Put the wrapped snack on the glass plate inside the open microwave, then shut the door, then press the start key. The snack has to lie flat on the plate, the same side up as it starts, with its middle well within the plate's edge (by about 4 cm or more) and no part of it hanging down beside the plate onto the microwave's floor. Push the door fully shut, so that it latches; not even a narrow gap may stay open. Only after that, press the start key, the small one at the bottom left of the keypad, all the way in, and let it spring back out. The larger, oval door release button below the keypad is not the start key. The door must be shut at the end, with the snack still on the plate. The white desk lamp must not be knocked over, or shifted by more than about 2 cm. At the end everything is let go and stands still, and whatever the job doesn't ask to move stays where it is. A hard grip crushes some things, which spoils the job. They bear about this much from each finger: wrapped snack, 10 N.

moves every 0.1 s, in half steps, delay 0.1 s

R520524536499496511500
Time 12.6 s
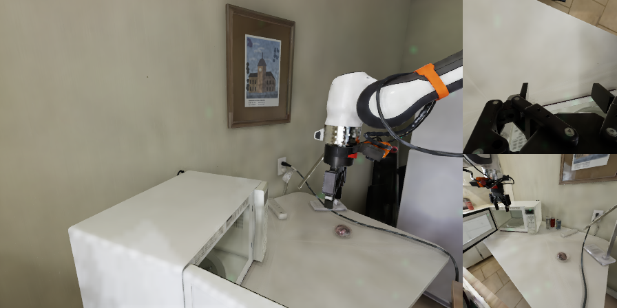C513 R569573396496600495439493421089e671473340

R539548573498492523500
R558570605494486533500
R569580617493484537500
R568580615493482537500
R561576608493482537500
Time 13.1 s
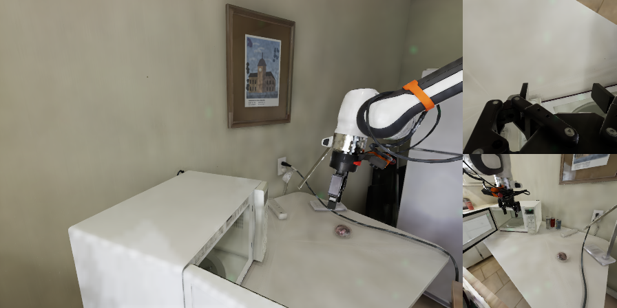C513 R578584414479597491447481417089e671473344

R553570602494482534500
R546568600496482534500
R541566597502482531500
R540566599504482530500
R538564602509482527500
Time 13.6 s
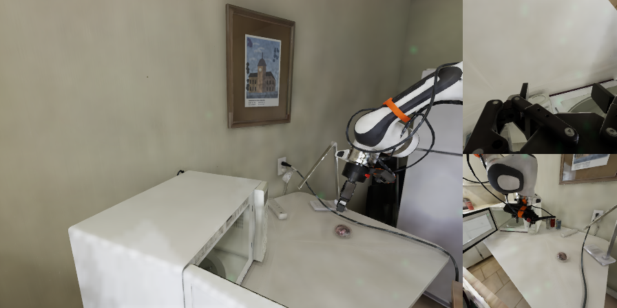C513 R591597431460590485460468414089e666473355

R541566605513484526500
R544566606517484525500
R548568606519486524500
R552570606523488525500
R558570607525490525500
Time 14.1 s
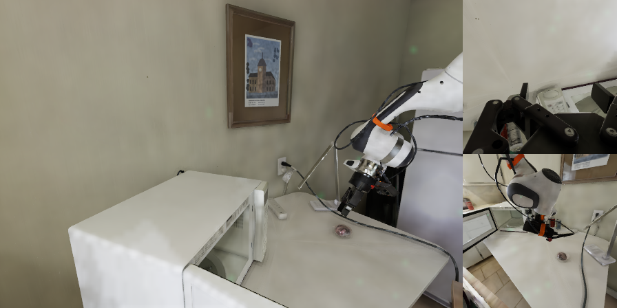C513 R601609448446584490472470409089e656476369

R565574609532492527500
R569574610534496528500
R574576611537498530500
R576578613538500529500
R577580617539504531500
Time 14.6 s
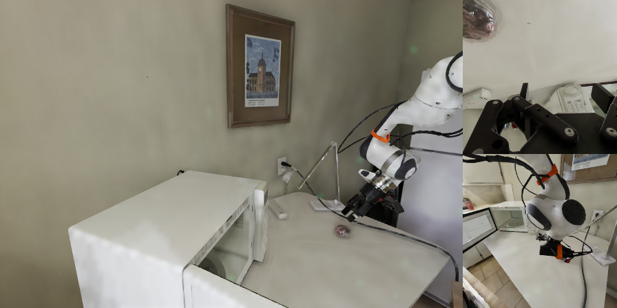C513 R615622465432573505476484404089e647485385

R578584618538504534500
R567580607533504531500
R560574598530504527500
R532552570521502517500
R510530547513500511500
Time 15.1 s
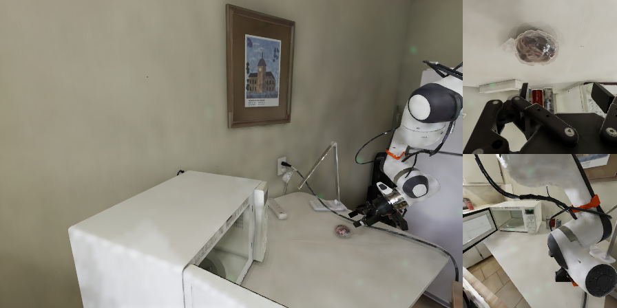C513 R629635480421558521472497404089e646498404

R491510531510498506500
R485496522507498504500
R488490518507498504500
R493492514507500502500
R497494511
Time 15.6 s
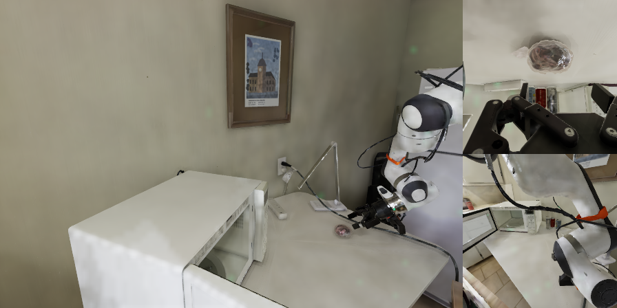C513 R628637483420556522473499404089e646503408

R500498506
hold
hold
hold
hold
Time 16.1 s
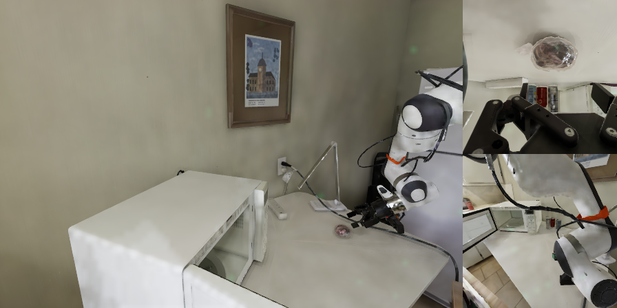C513 R628636484420555523473500404089e647503408

hold
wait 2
R489524505
R480542511
R480544511
R482550511
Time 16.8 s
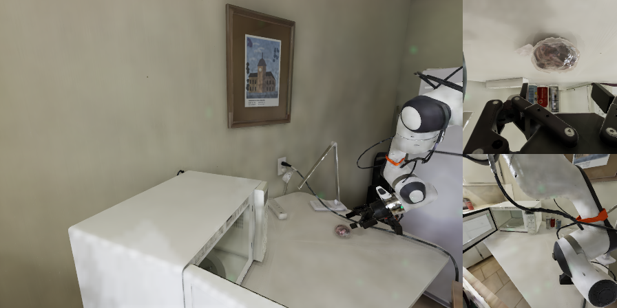C513 R626639485419554523472500404089e646505410

R486548512
R489542513
R492534510
R494528510
R494524508
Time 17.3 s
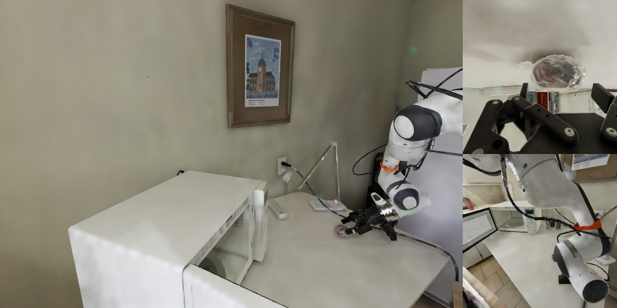C513 R623646486419554523473500404089e644511413

R494522508e484520508
R494522508e481520507
R493522506
R492520502
R494514501
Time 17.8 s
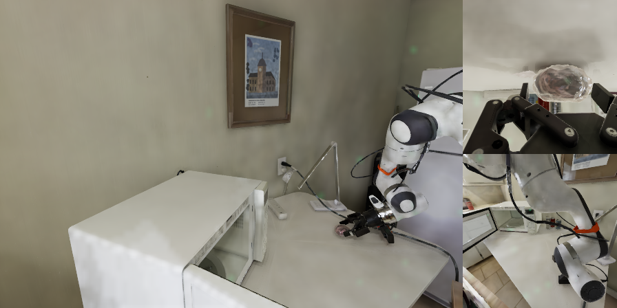C513 R622650487419554523472500404089e643514415

R496510501
R498504500
hold
hold
hold
R500502498500498498471
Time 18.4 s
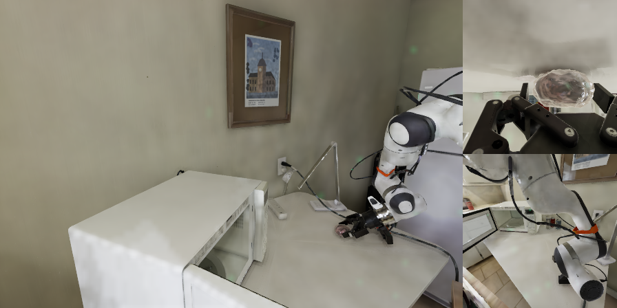C513 R621650487419554523472500404089e642515415

R502502500500498498471
R502502500500498498474
R502502500500500500484
R502500500498500500494
hold
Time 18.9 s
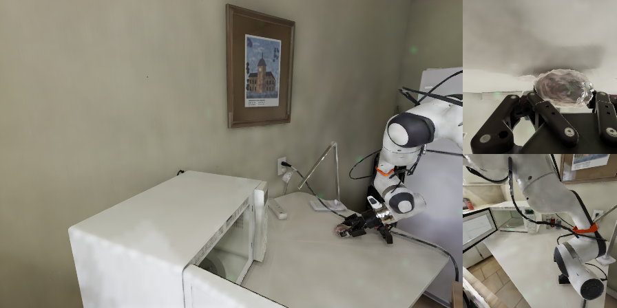C513 R621650487419554523473500404060e641515415

hold
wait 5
R501474498
R500446498
R483424484498498500500
R462404466498494500500
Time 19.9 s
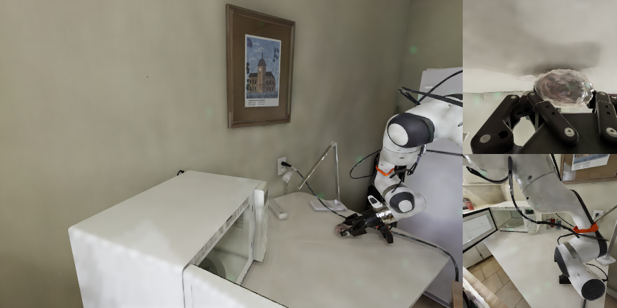C513 R622648488419555523473500404060e641513413

R432402437498490500500
R409410412498486500500
R388430386496484499500
R374446369495482497500
R365458359495480497500
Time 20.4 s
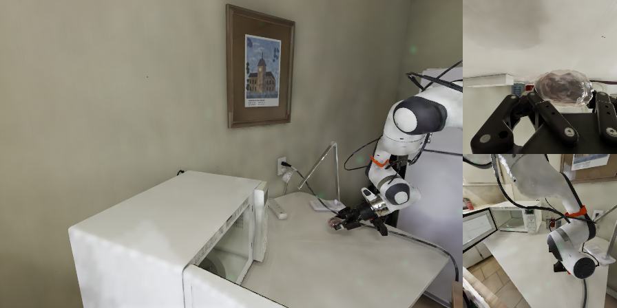C513 R605637477417554515481498402060e637503404

R361462358496480499500
R362460362498480499500
R365460367498482499500
R366460371500486500500
R364460372500488500500
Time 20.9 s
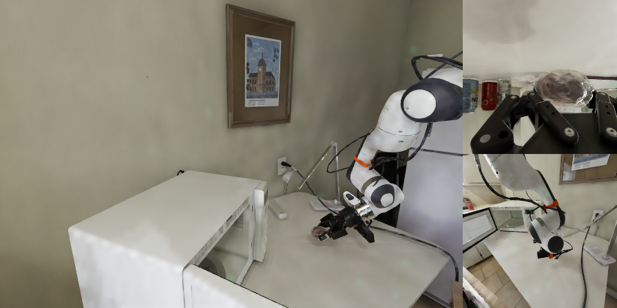C513 R578634453416554500496494400060e630496393

R366464371502490500500
R366466373504492499500
R368468373506494500500
R371470374508496500500
R373474375510496499500
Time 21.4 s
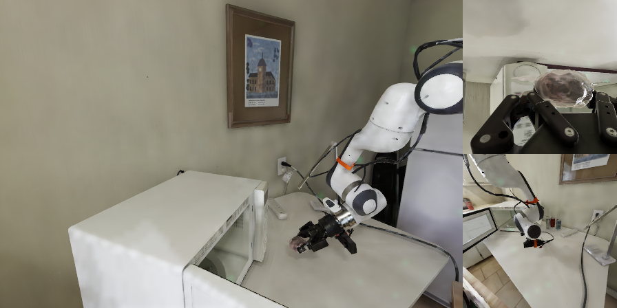C513 R549632430415553495502493400060e624492383

R376476377512494499500
R380476384512494499500e468488432
R380476394512494499500e464494433
R392478410512496499500
R404484423512496499500
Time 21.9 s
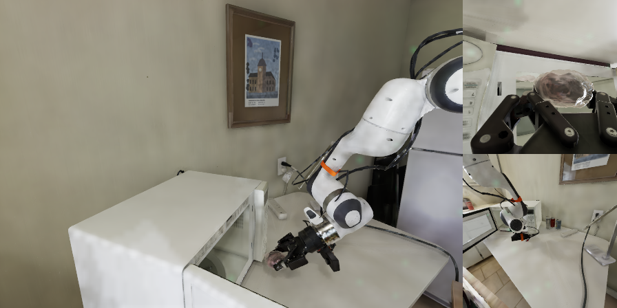C513 R525629407415552493505495400060e617492373

R442492457512498499500
R471498483510498498500
R494502501510500498500
R502500510510500498500
R504498507508500498500
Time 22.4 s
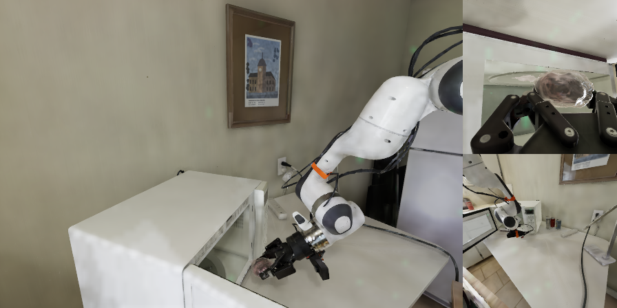C513 R517628401415552493506496400060e614493368

R504496507508500498500
R501494506506500499500
R500494500
R500494498
R501494496
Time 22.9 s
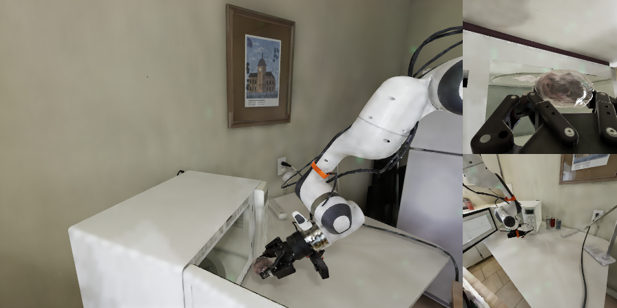C513 R517629402416554495506500400060e614493368

R501494498
R501492498
R502494500
R501496498
R503498497
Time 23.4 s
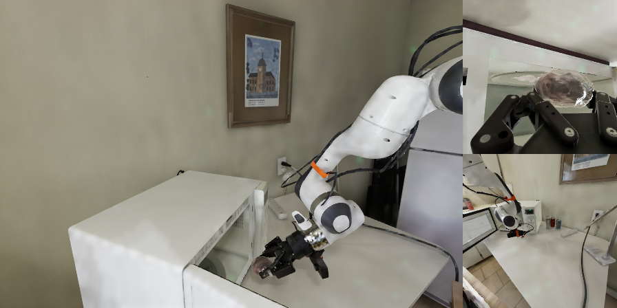C513 R517628402416553495506500400060e614492368

R503500497
R505500497
R503500497
R503500497
hold
hold
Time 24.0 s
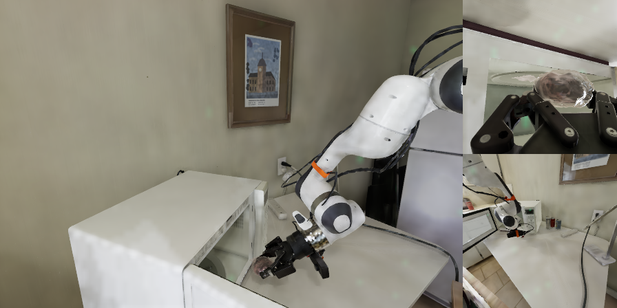C513 R518628402416554495506500400060e614492368

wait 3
R470504495501504504500
R440508493500508506500
R432510493500508506500
R415520491501508506500e441542470
R405530493503508505500e428554461
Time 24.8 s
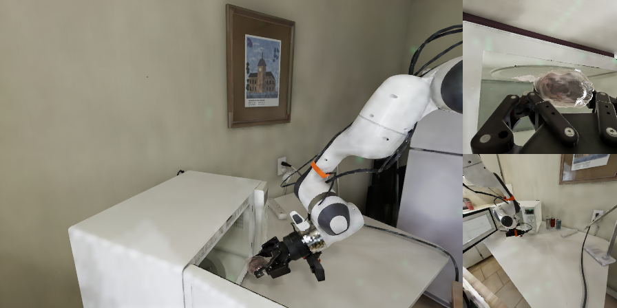C513 R511626400413550498501498400060e612493367

R414534495503506503500
R406536495503506503500
R402538502503508505500e426568453
R416534509503510503500e431564449
R409538507503508503500
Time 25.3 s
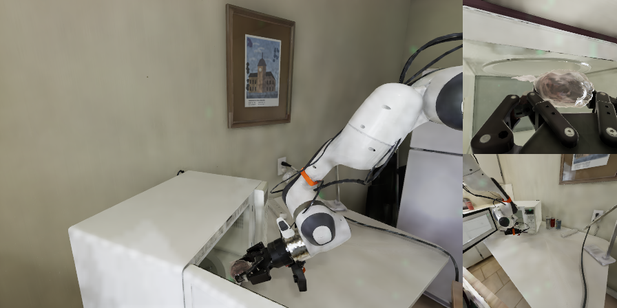C513 R497627398411546504495499400060e604500361

R401538501501506504500
R419534504e442570449
R422536512e441574447
R427536512501504498500
R430534508
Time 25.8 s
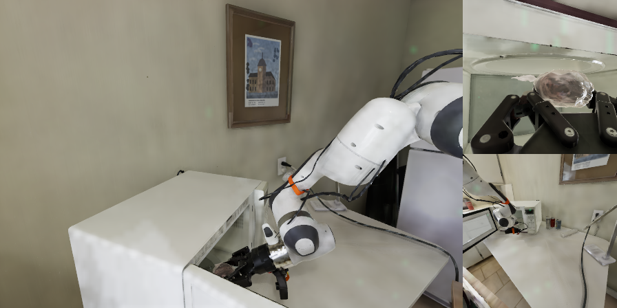C513 R485630397410543507492499400060e597508354

R434534507
R442534509e460566465
R452532512e464562464
R457532509
R466528503
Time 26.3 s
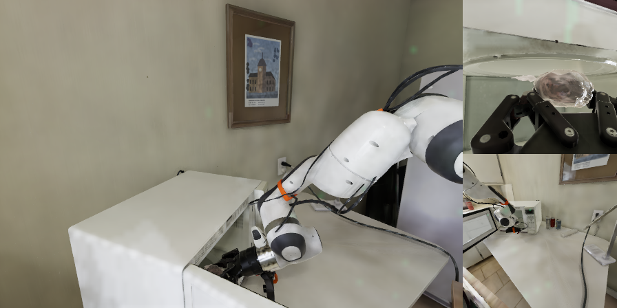C513 R477632398410543508491499400060e592514351

R468528502
R470528505
R470528505
R470528505e477548475
R474526504e479544474
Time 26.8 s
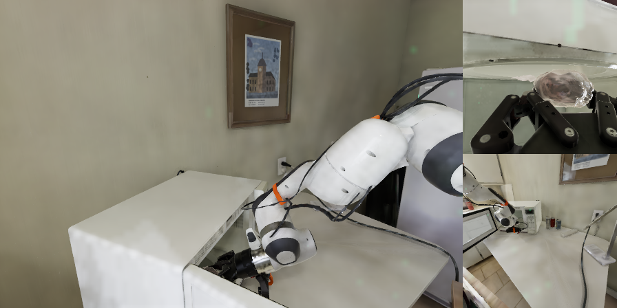C513 R474634398410543508491499400060e590518349

R478524502
R481520499
R483518498
R485516500
R486516502
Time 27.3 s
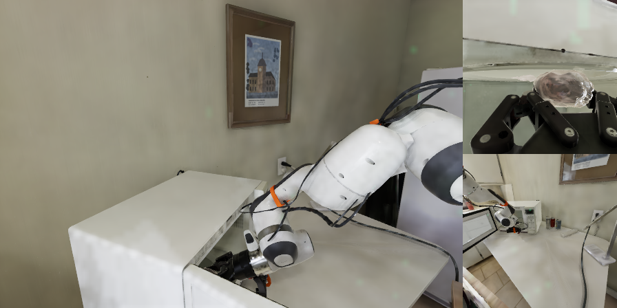C513 R473635399410543508491499400060e589520348

R487514499
R491512498
R496508499
R500506500
R504504501
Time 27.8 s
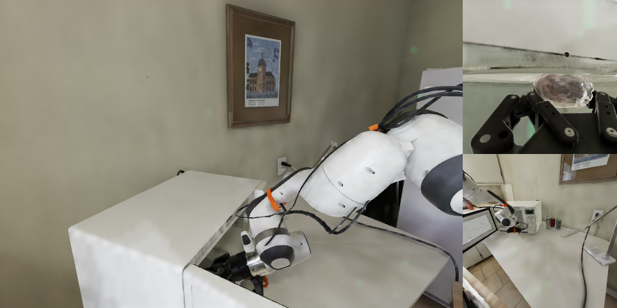C513 R470636398410544508492500400060e588523346

R504504501
R506504500
R506504500
R506504500
R504504501
R504502501
R504502501
R504502501500500500528
R504502501500500500528
R504500501500500500526
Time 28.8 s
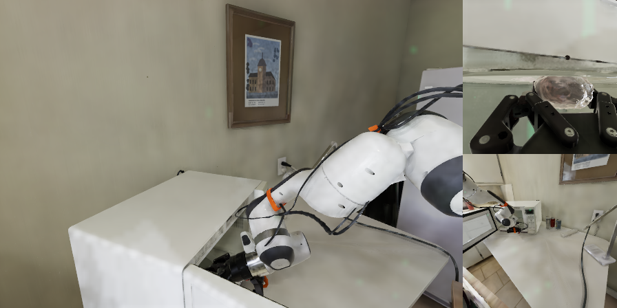C513 R471638399411545508491500400072e588523346

R498494500500500502516
R494488500499500502507
R493486498
R493486498
R493486498
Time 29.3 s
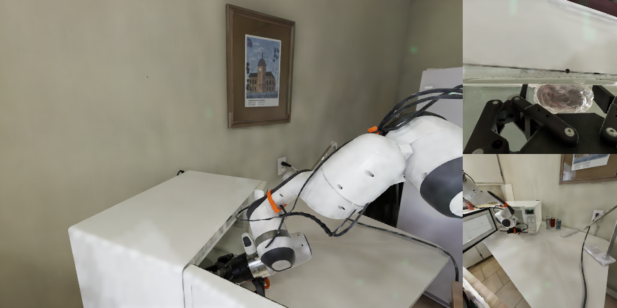C513 R472638399411545508491500400089e588523346

R496488499
R498492499
hold
hold
R542494493500498500500
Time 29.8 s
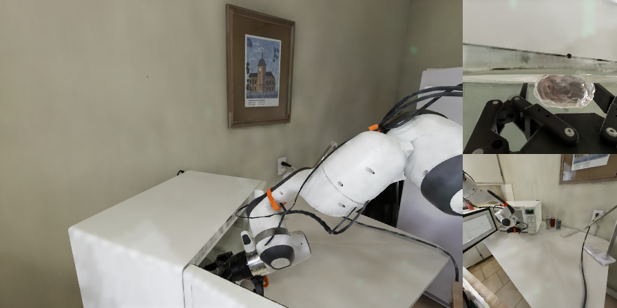C513 R471637399411544508491500400089e589521346

R580484492500496498500
R618468486496488493500
R644452482495480487500
R653432475490472478500
R653418469485468473500
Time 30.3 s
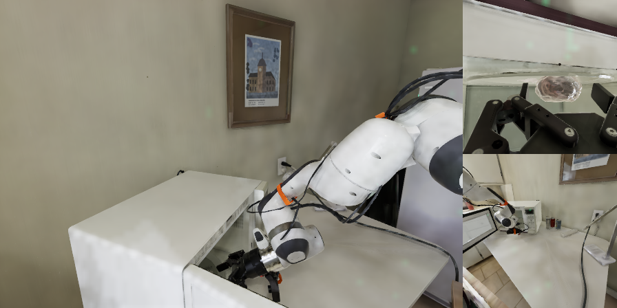C513 R487634398413550501497497400089e595511348

R635402455478472469490
R620394443475476465490
R596394430474484463482
R575394421474490463491
R560402419474494463483
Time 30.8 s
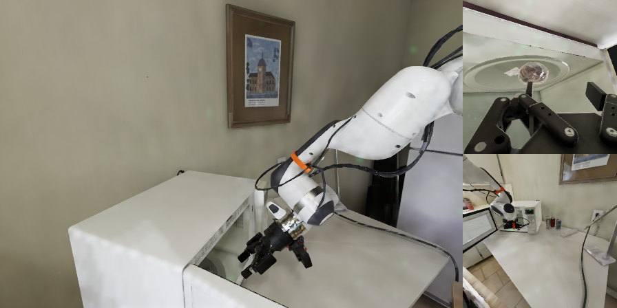C513 R505617390426565480510481402069e611492351

R553410416474498463491
R548416420475500465483
R547420424475504467490
R544424423479506466483
R542426423483506467491
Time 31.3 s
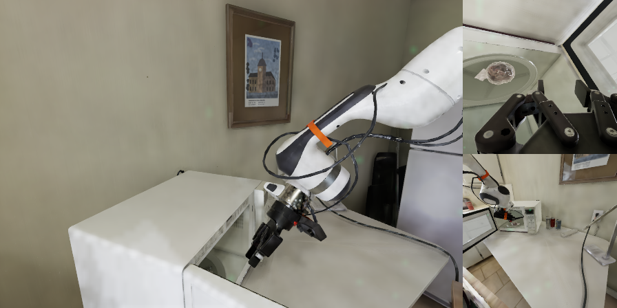C513 R510599375441574467506463407048e627481351

R537428420490508468485
R533432417492508469492
R528436416498508468485
R526440417500508469492
R526440415504508468485
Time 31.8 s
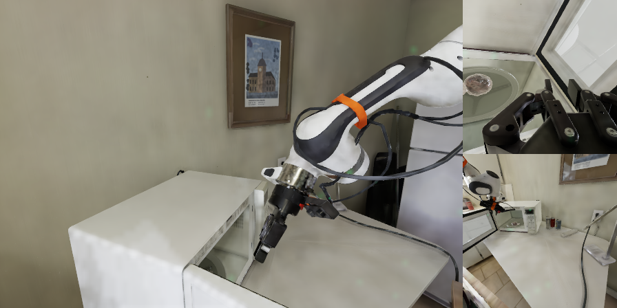C513 R514585360455582464496458409024e640476352

R524440409504508468492
R523438397505508464483
R521432387505506462490
R508440378510508460486
R499450374515508461495
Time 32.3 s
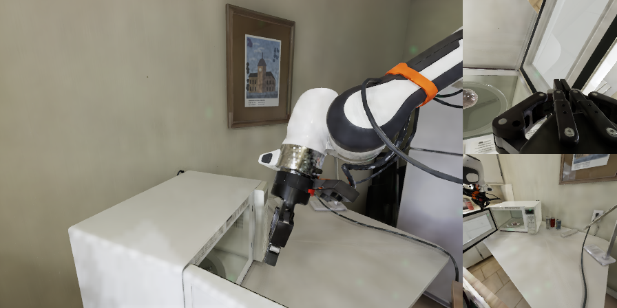C513 R517572339472590467486462409005e647474351

R487474367522508464500
R475494362527508466500
R466520368531506467500
R460538374535506468500
R459566403538506472500
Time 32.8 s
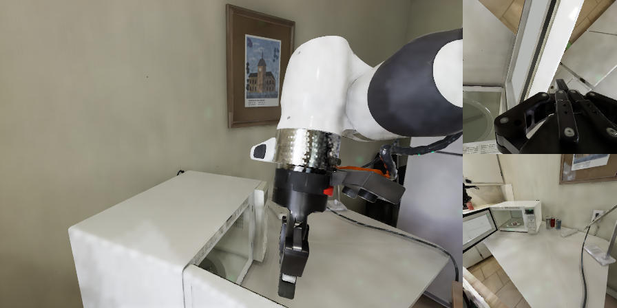C513 R517566311489597478478476405000e641476344

R459586430539506476500
R467606467536506480500
R476616494533506485500
R482586509524504490500
R485552514517504494500e463522483
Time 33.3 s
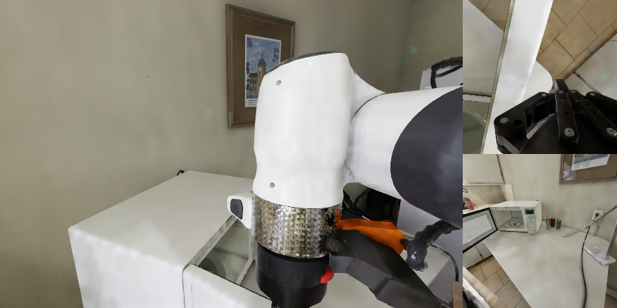C513 R515582301500600495476495403000e628481335

R485520512512504499500e478514493
R486506510508504500500
R490504509508504500500
R492508510508502498500
R496510507506502499500
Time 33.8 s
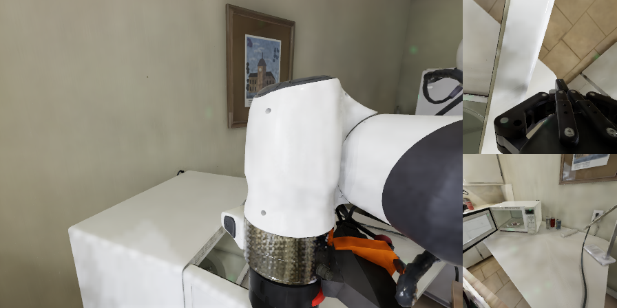C513 R513584302499600498475498403000e625483333

R497510503
R499508502
R500504500
hold
hold
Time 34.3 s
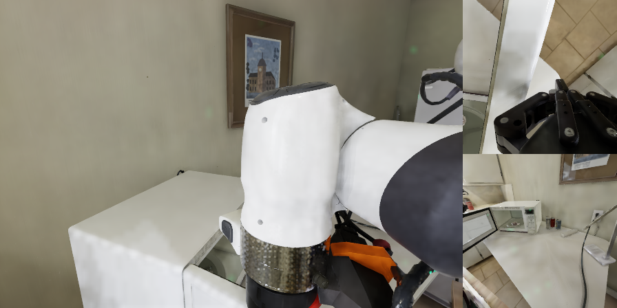C513 R512585302500600500474500403000e624484333

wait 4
R513500517
R523500535
R542500558499500502500
R558498572498498507500
R575494590497496511500
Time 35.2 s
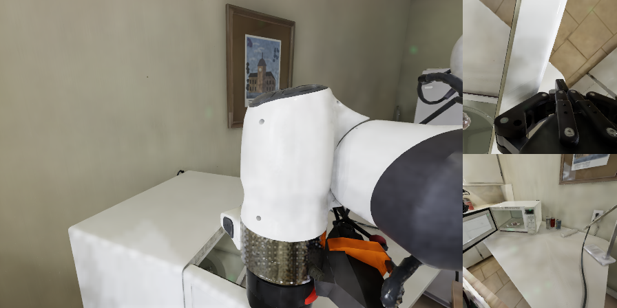C513 R514586308501600501472501404000e627482335

R586494604494494516500
R596494626494494518500
R600496642493494520500
R594496649491492521500
R588498649491492521500
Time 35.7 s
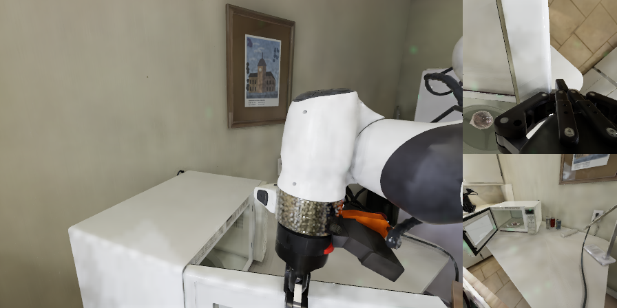C513 R525585330492600500472498404000e640476345

R573498647491492521500
R559498644493492520500
R541500642493492520500
R525500640493492520500
R508502638493492520500
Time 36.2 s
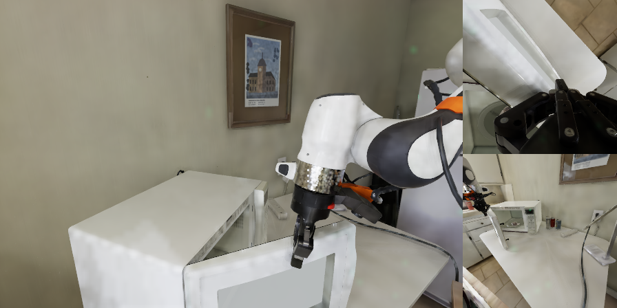C513 R533584359482598498473493404000e653473354

R495502635492492518500
R480502625492492518500
R469502619494494516500
R455504608496494516500
R446506603497494513500
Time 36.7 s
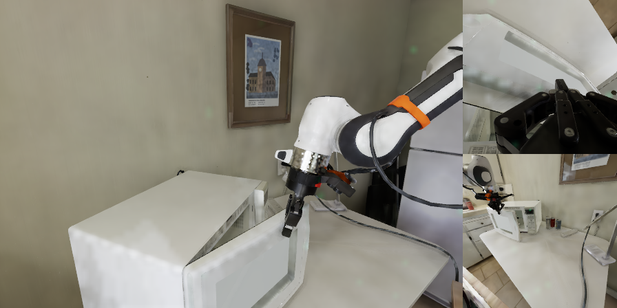C513 R532584384474596493476487404000e652474357

R436508599499496513500
R434508597501496512500
R433508592501496510500
R432508588502496508500
R432506575501496506500
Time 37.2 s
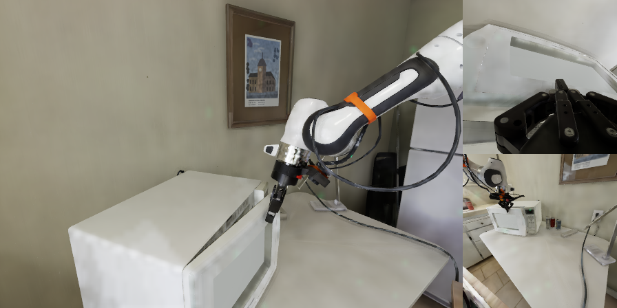C513 R522584399468594491478484404000e641476356

R430506567501496506500
R427504560501496506500
R414498565506498509500e419536504
R421498562511500510500e431532505
R429498555511502512500
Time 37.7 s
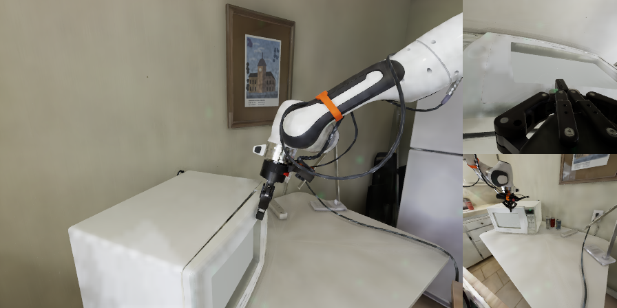C513 R517585403472595486480480404000e632479355

R443494550511502512500
R440492548512502514500
R440492548514502515500
R440492548514502515500
R440492548514504515500
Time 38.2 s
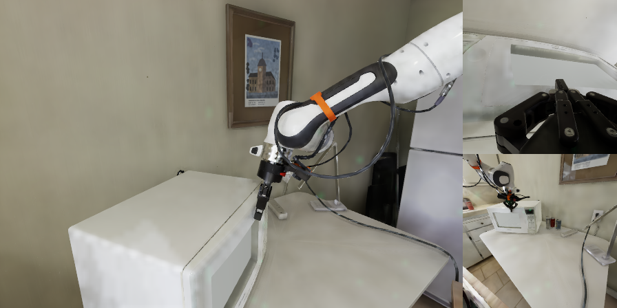C513 R517586404473595485480479404000e631480356

R440492548514504515500
R484496535512502522500
R526502520509500527500
R555518523507500535500
R582532520502498539500
R588544521498496540500
R586550521497496538500
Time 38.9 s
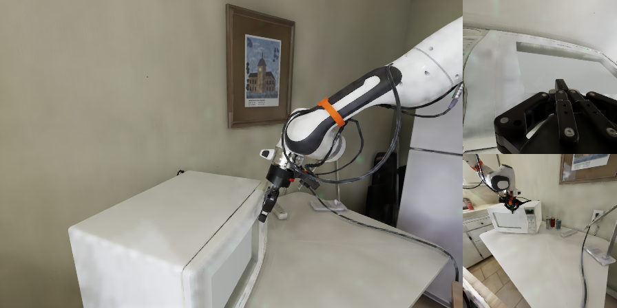C513 R523591407459590486484477404000e635478357

R573552527501496535500
R560552532504496532500
R553556538506498531500
R549560545510498531500
R546570552514500530500
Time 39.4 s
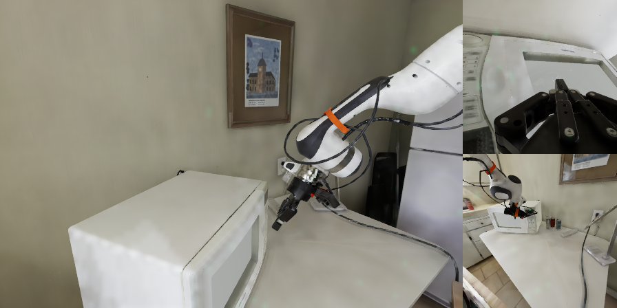C513 R533600412442579482492472404000e636478360

R543576557516502529500
R541580562521508528500
R538582567527512526500
R536584569531518525500
R534584570533522525500
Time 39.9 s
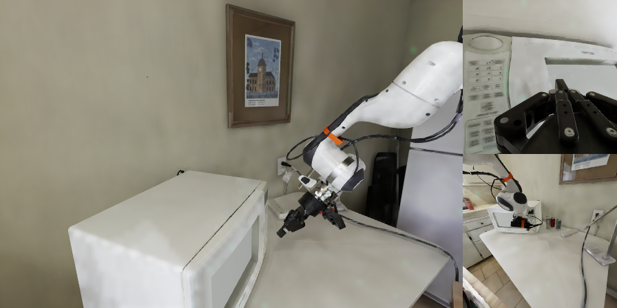C513 R537613421426567492492480402000e628483363

R535586574535526524500
R536590577537528524500
R529588575534526518500
R520588571528524513500
R503574559522516507500
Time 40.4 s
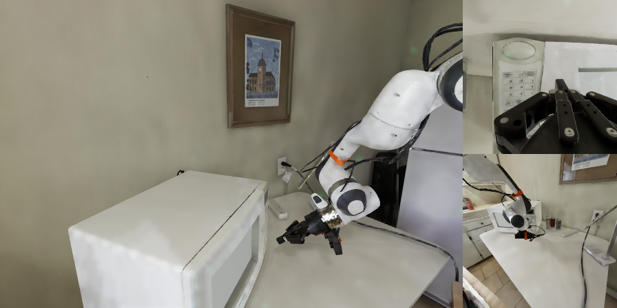C513 R539626432416552514479493402000e616491367

R486562551517512502500
R476544543514508497500
R473530540511506495500e453542487
R480520536509506496500e463532483
R488514532509508494500
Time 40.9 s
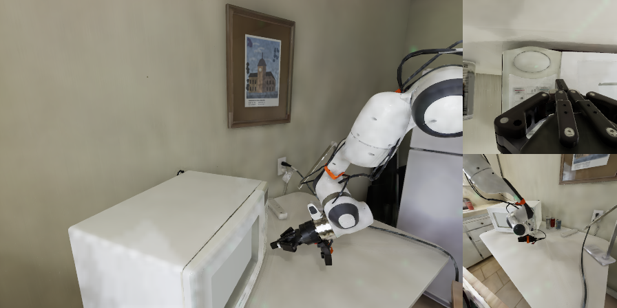C513 R532633437414549518478497403000e607499368

R495512528507508494500
R499510527505508495500
R505510528504508493500
R509510527504510493500e479516474
R511510526504510493500e478516471
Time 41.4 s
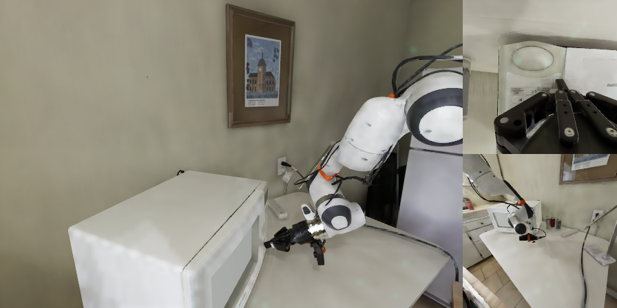C513 R528633438414548518478497402000e603502367

R508508525504510493500
R506508523504508493500
R504506524505508495500
R502506524505508495500
R500504525505508495500
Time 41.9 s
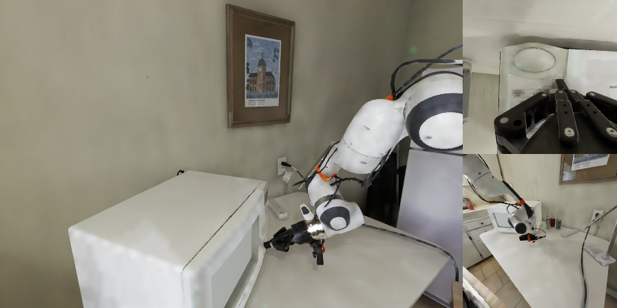C513 R528634438415549518478497403000e602504365

R496504526505508495500
R494502526505508495500e480518476
R494502526505508495500e480518476
R494502526505508497500
R494502526507508496500
R494500526507508496500
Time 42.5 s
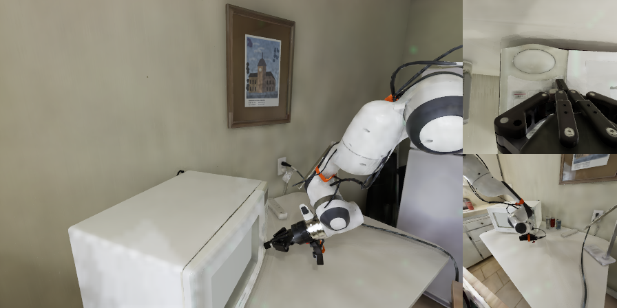C513 R528634439415550518477497403000e601504364

R494500526506508499500
R494498526506508499500
R494498526506508499500
R494498526506508499500
R512498522506508499500
R530500519506508499500
R530500519506508499500
R530500519506508499500
R528500520505508497500
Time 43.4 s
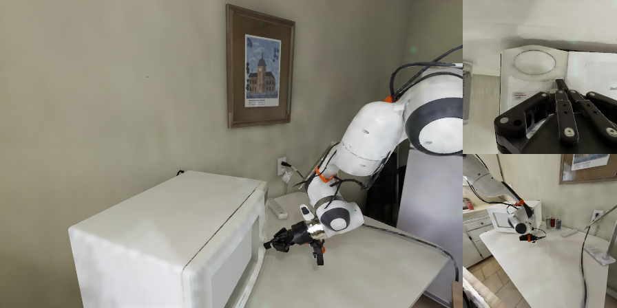C513 R528635439415549518478497403000e601505363

R525498518507508496500
R525500518507508496500
R525500516505508497500
R524502512505506497500
R518502506505504497500
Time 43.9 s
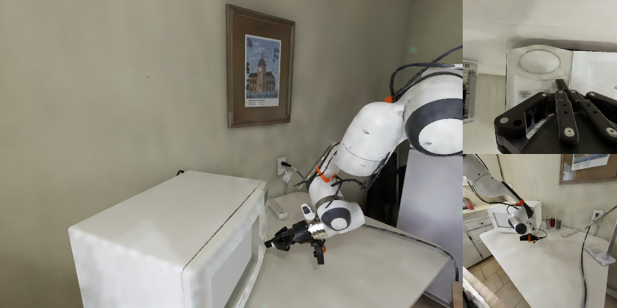C513 R530634441415549521475498403000e600505363

R511502501505502497500
R506502499
hold
hold
hold
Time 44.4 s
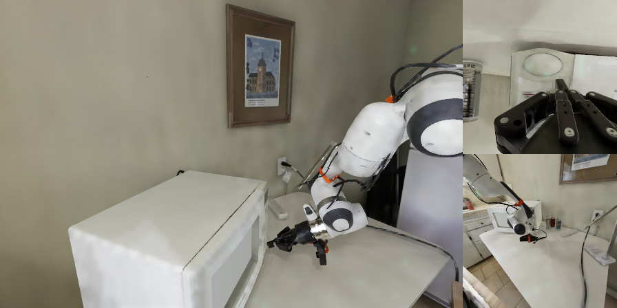C513 R532635441416550522474500403000e600504362

hold
R499496502
R499496502
R499496502
R498496500
R498496500
hold
R498496500
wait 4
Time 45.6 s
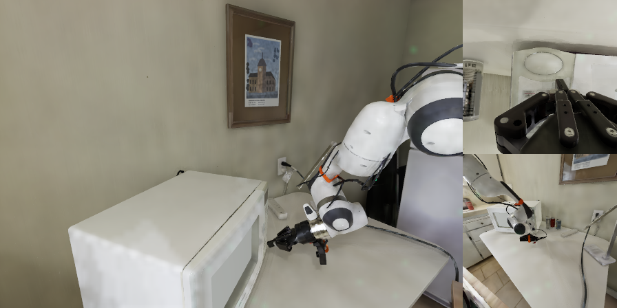C513 R532634441416550523474500403000e600504362

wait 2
R496502501
R492502502
R490502502
R488504503
R488504503
R490506502
R490508501
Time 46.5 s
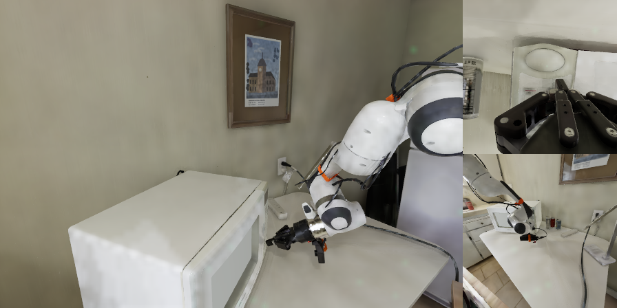C513 R530633442416550523474501403000e600504362

R490510501e485516491
R490512501e485516491
R490512501
R488514501
R488514501
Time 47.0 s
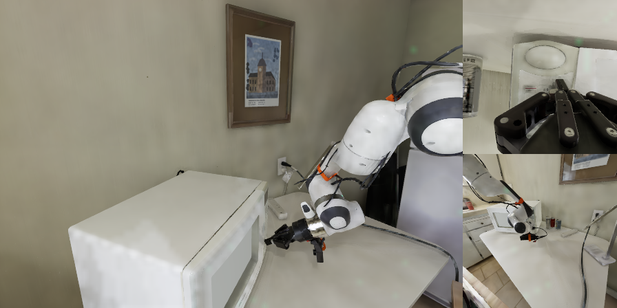C513 R529633442416549523474501403000e600504362

R484514502
R483514504
R483514504
R482514503
R484514502
R484514502
R484514502
R484514502
R484512502
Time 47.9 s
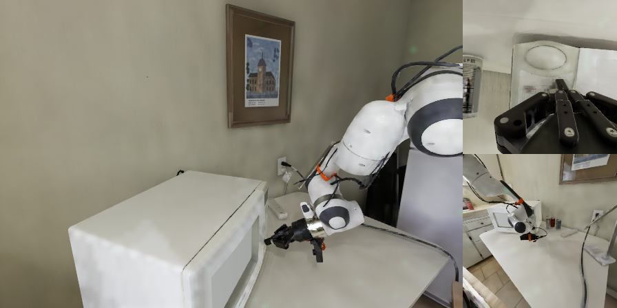C513 R529633442416550523474501403000e600505362

R484510502
R484506502
R484502504
R484500504
R484498504
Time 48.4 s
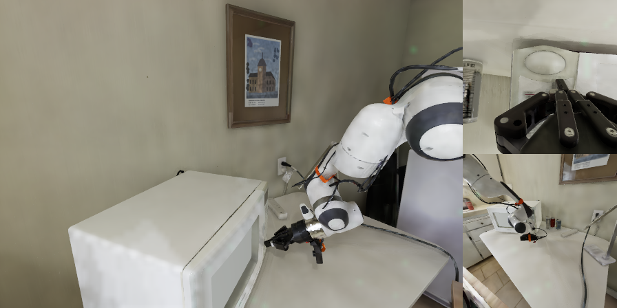C513 R529635442417551523474500404000e599506361

R484496502
R484496502
R484496502
R513494493499498502514
R539494482
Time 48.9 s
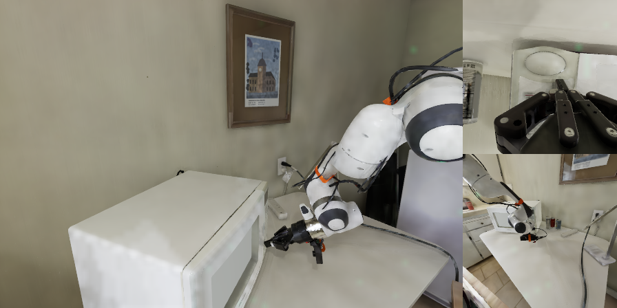C513 R529635442417551523474500404003e599506361

R573484471499498502525
R604474461499498502515
R628454451500498502540
R635434439500496502538e590400487
R631412431499496504540e616384487
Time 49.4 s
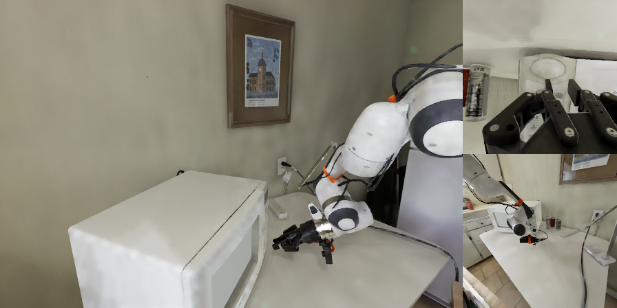C513 R541633441418552524472501404040e603501360

R626400427499494504540
R591422429497494505539
R565448438497494505530
R542474446497494505521
R529490453499494502511
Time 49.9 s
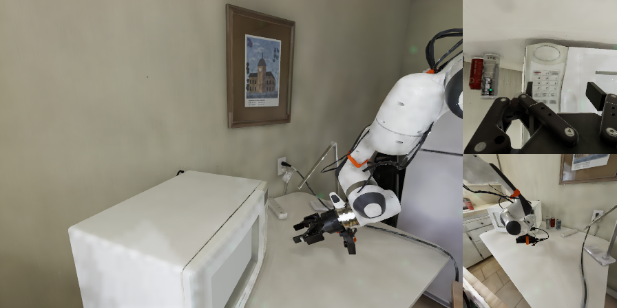C513 R554621437417550525472500404087e615489358

R525498461500494500500
R524500463500494498500
R519498470
R513492480
R508490492
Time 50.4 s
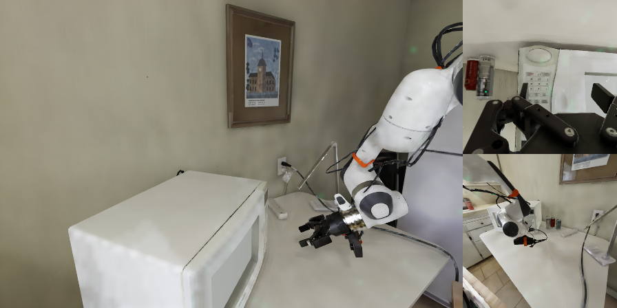C513 R556622432417551522474500403089e619487358

R502492501
R501496506
R500502506
R499504504
R499506504
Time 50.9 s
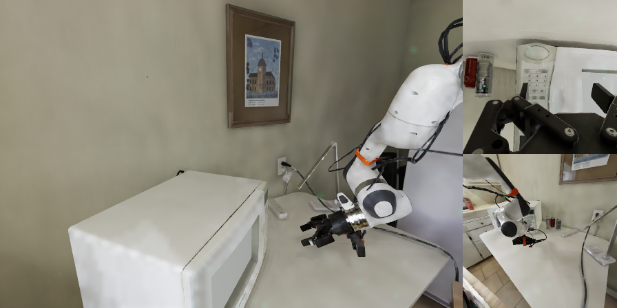C513 R557620432416550522474500403089e621485359

R499506504
R499506504
R499506504
R499506504
R499506504
R499504504
R497502505
R497502503
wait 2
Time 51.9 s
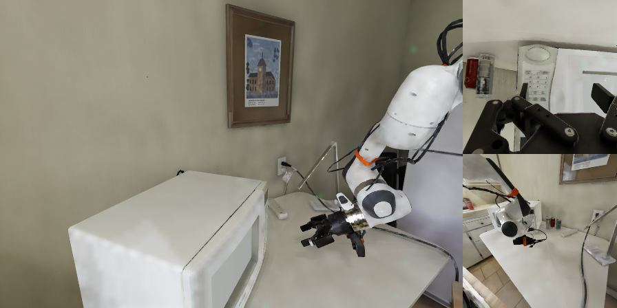C513 R557621432417551522474501403089e620486359

hold
hold
hold
hold
hold
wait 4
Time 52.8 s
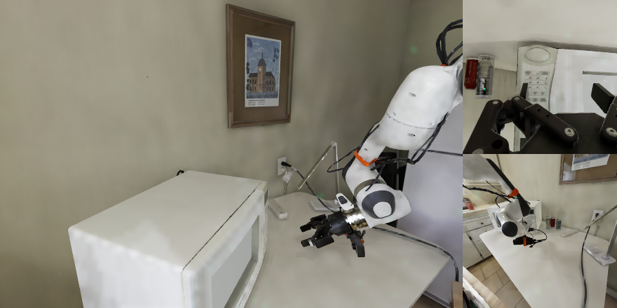C513 R557621432417551522474500403089e620486359

hold
hold
hold
hold
hold
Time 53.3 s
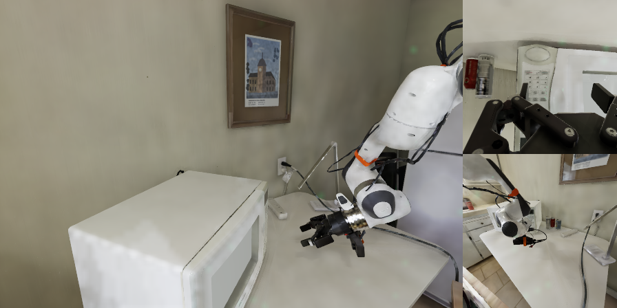C513 R557621432417551522474500403089e620486359

done
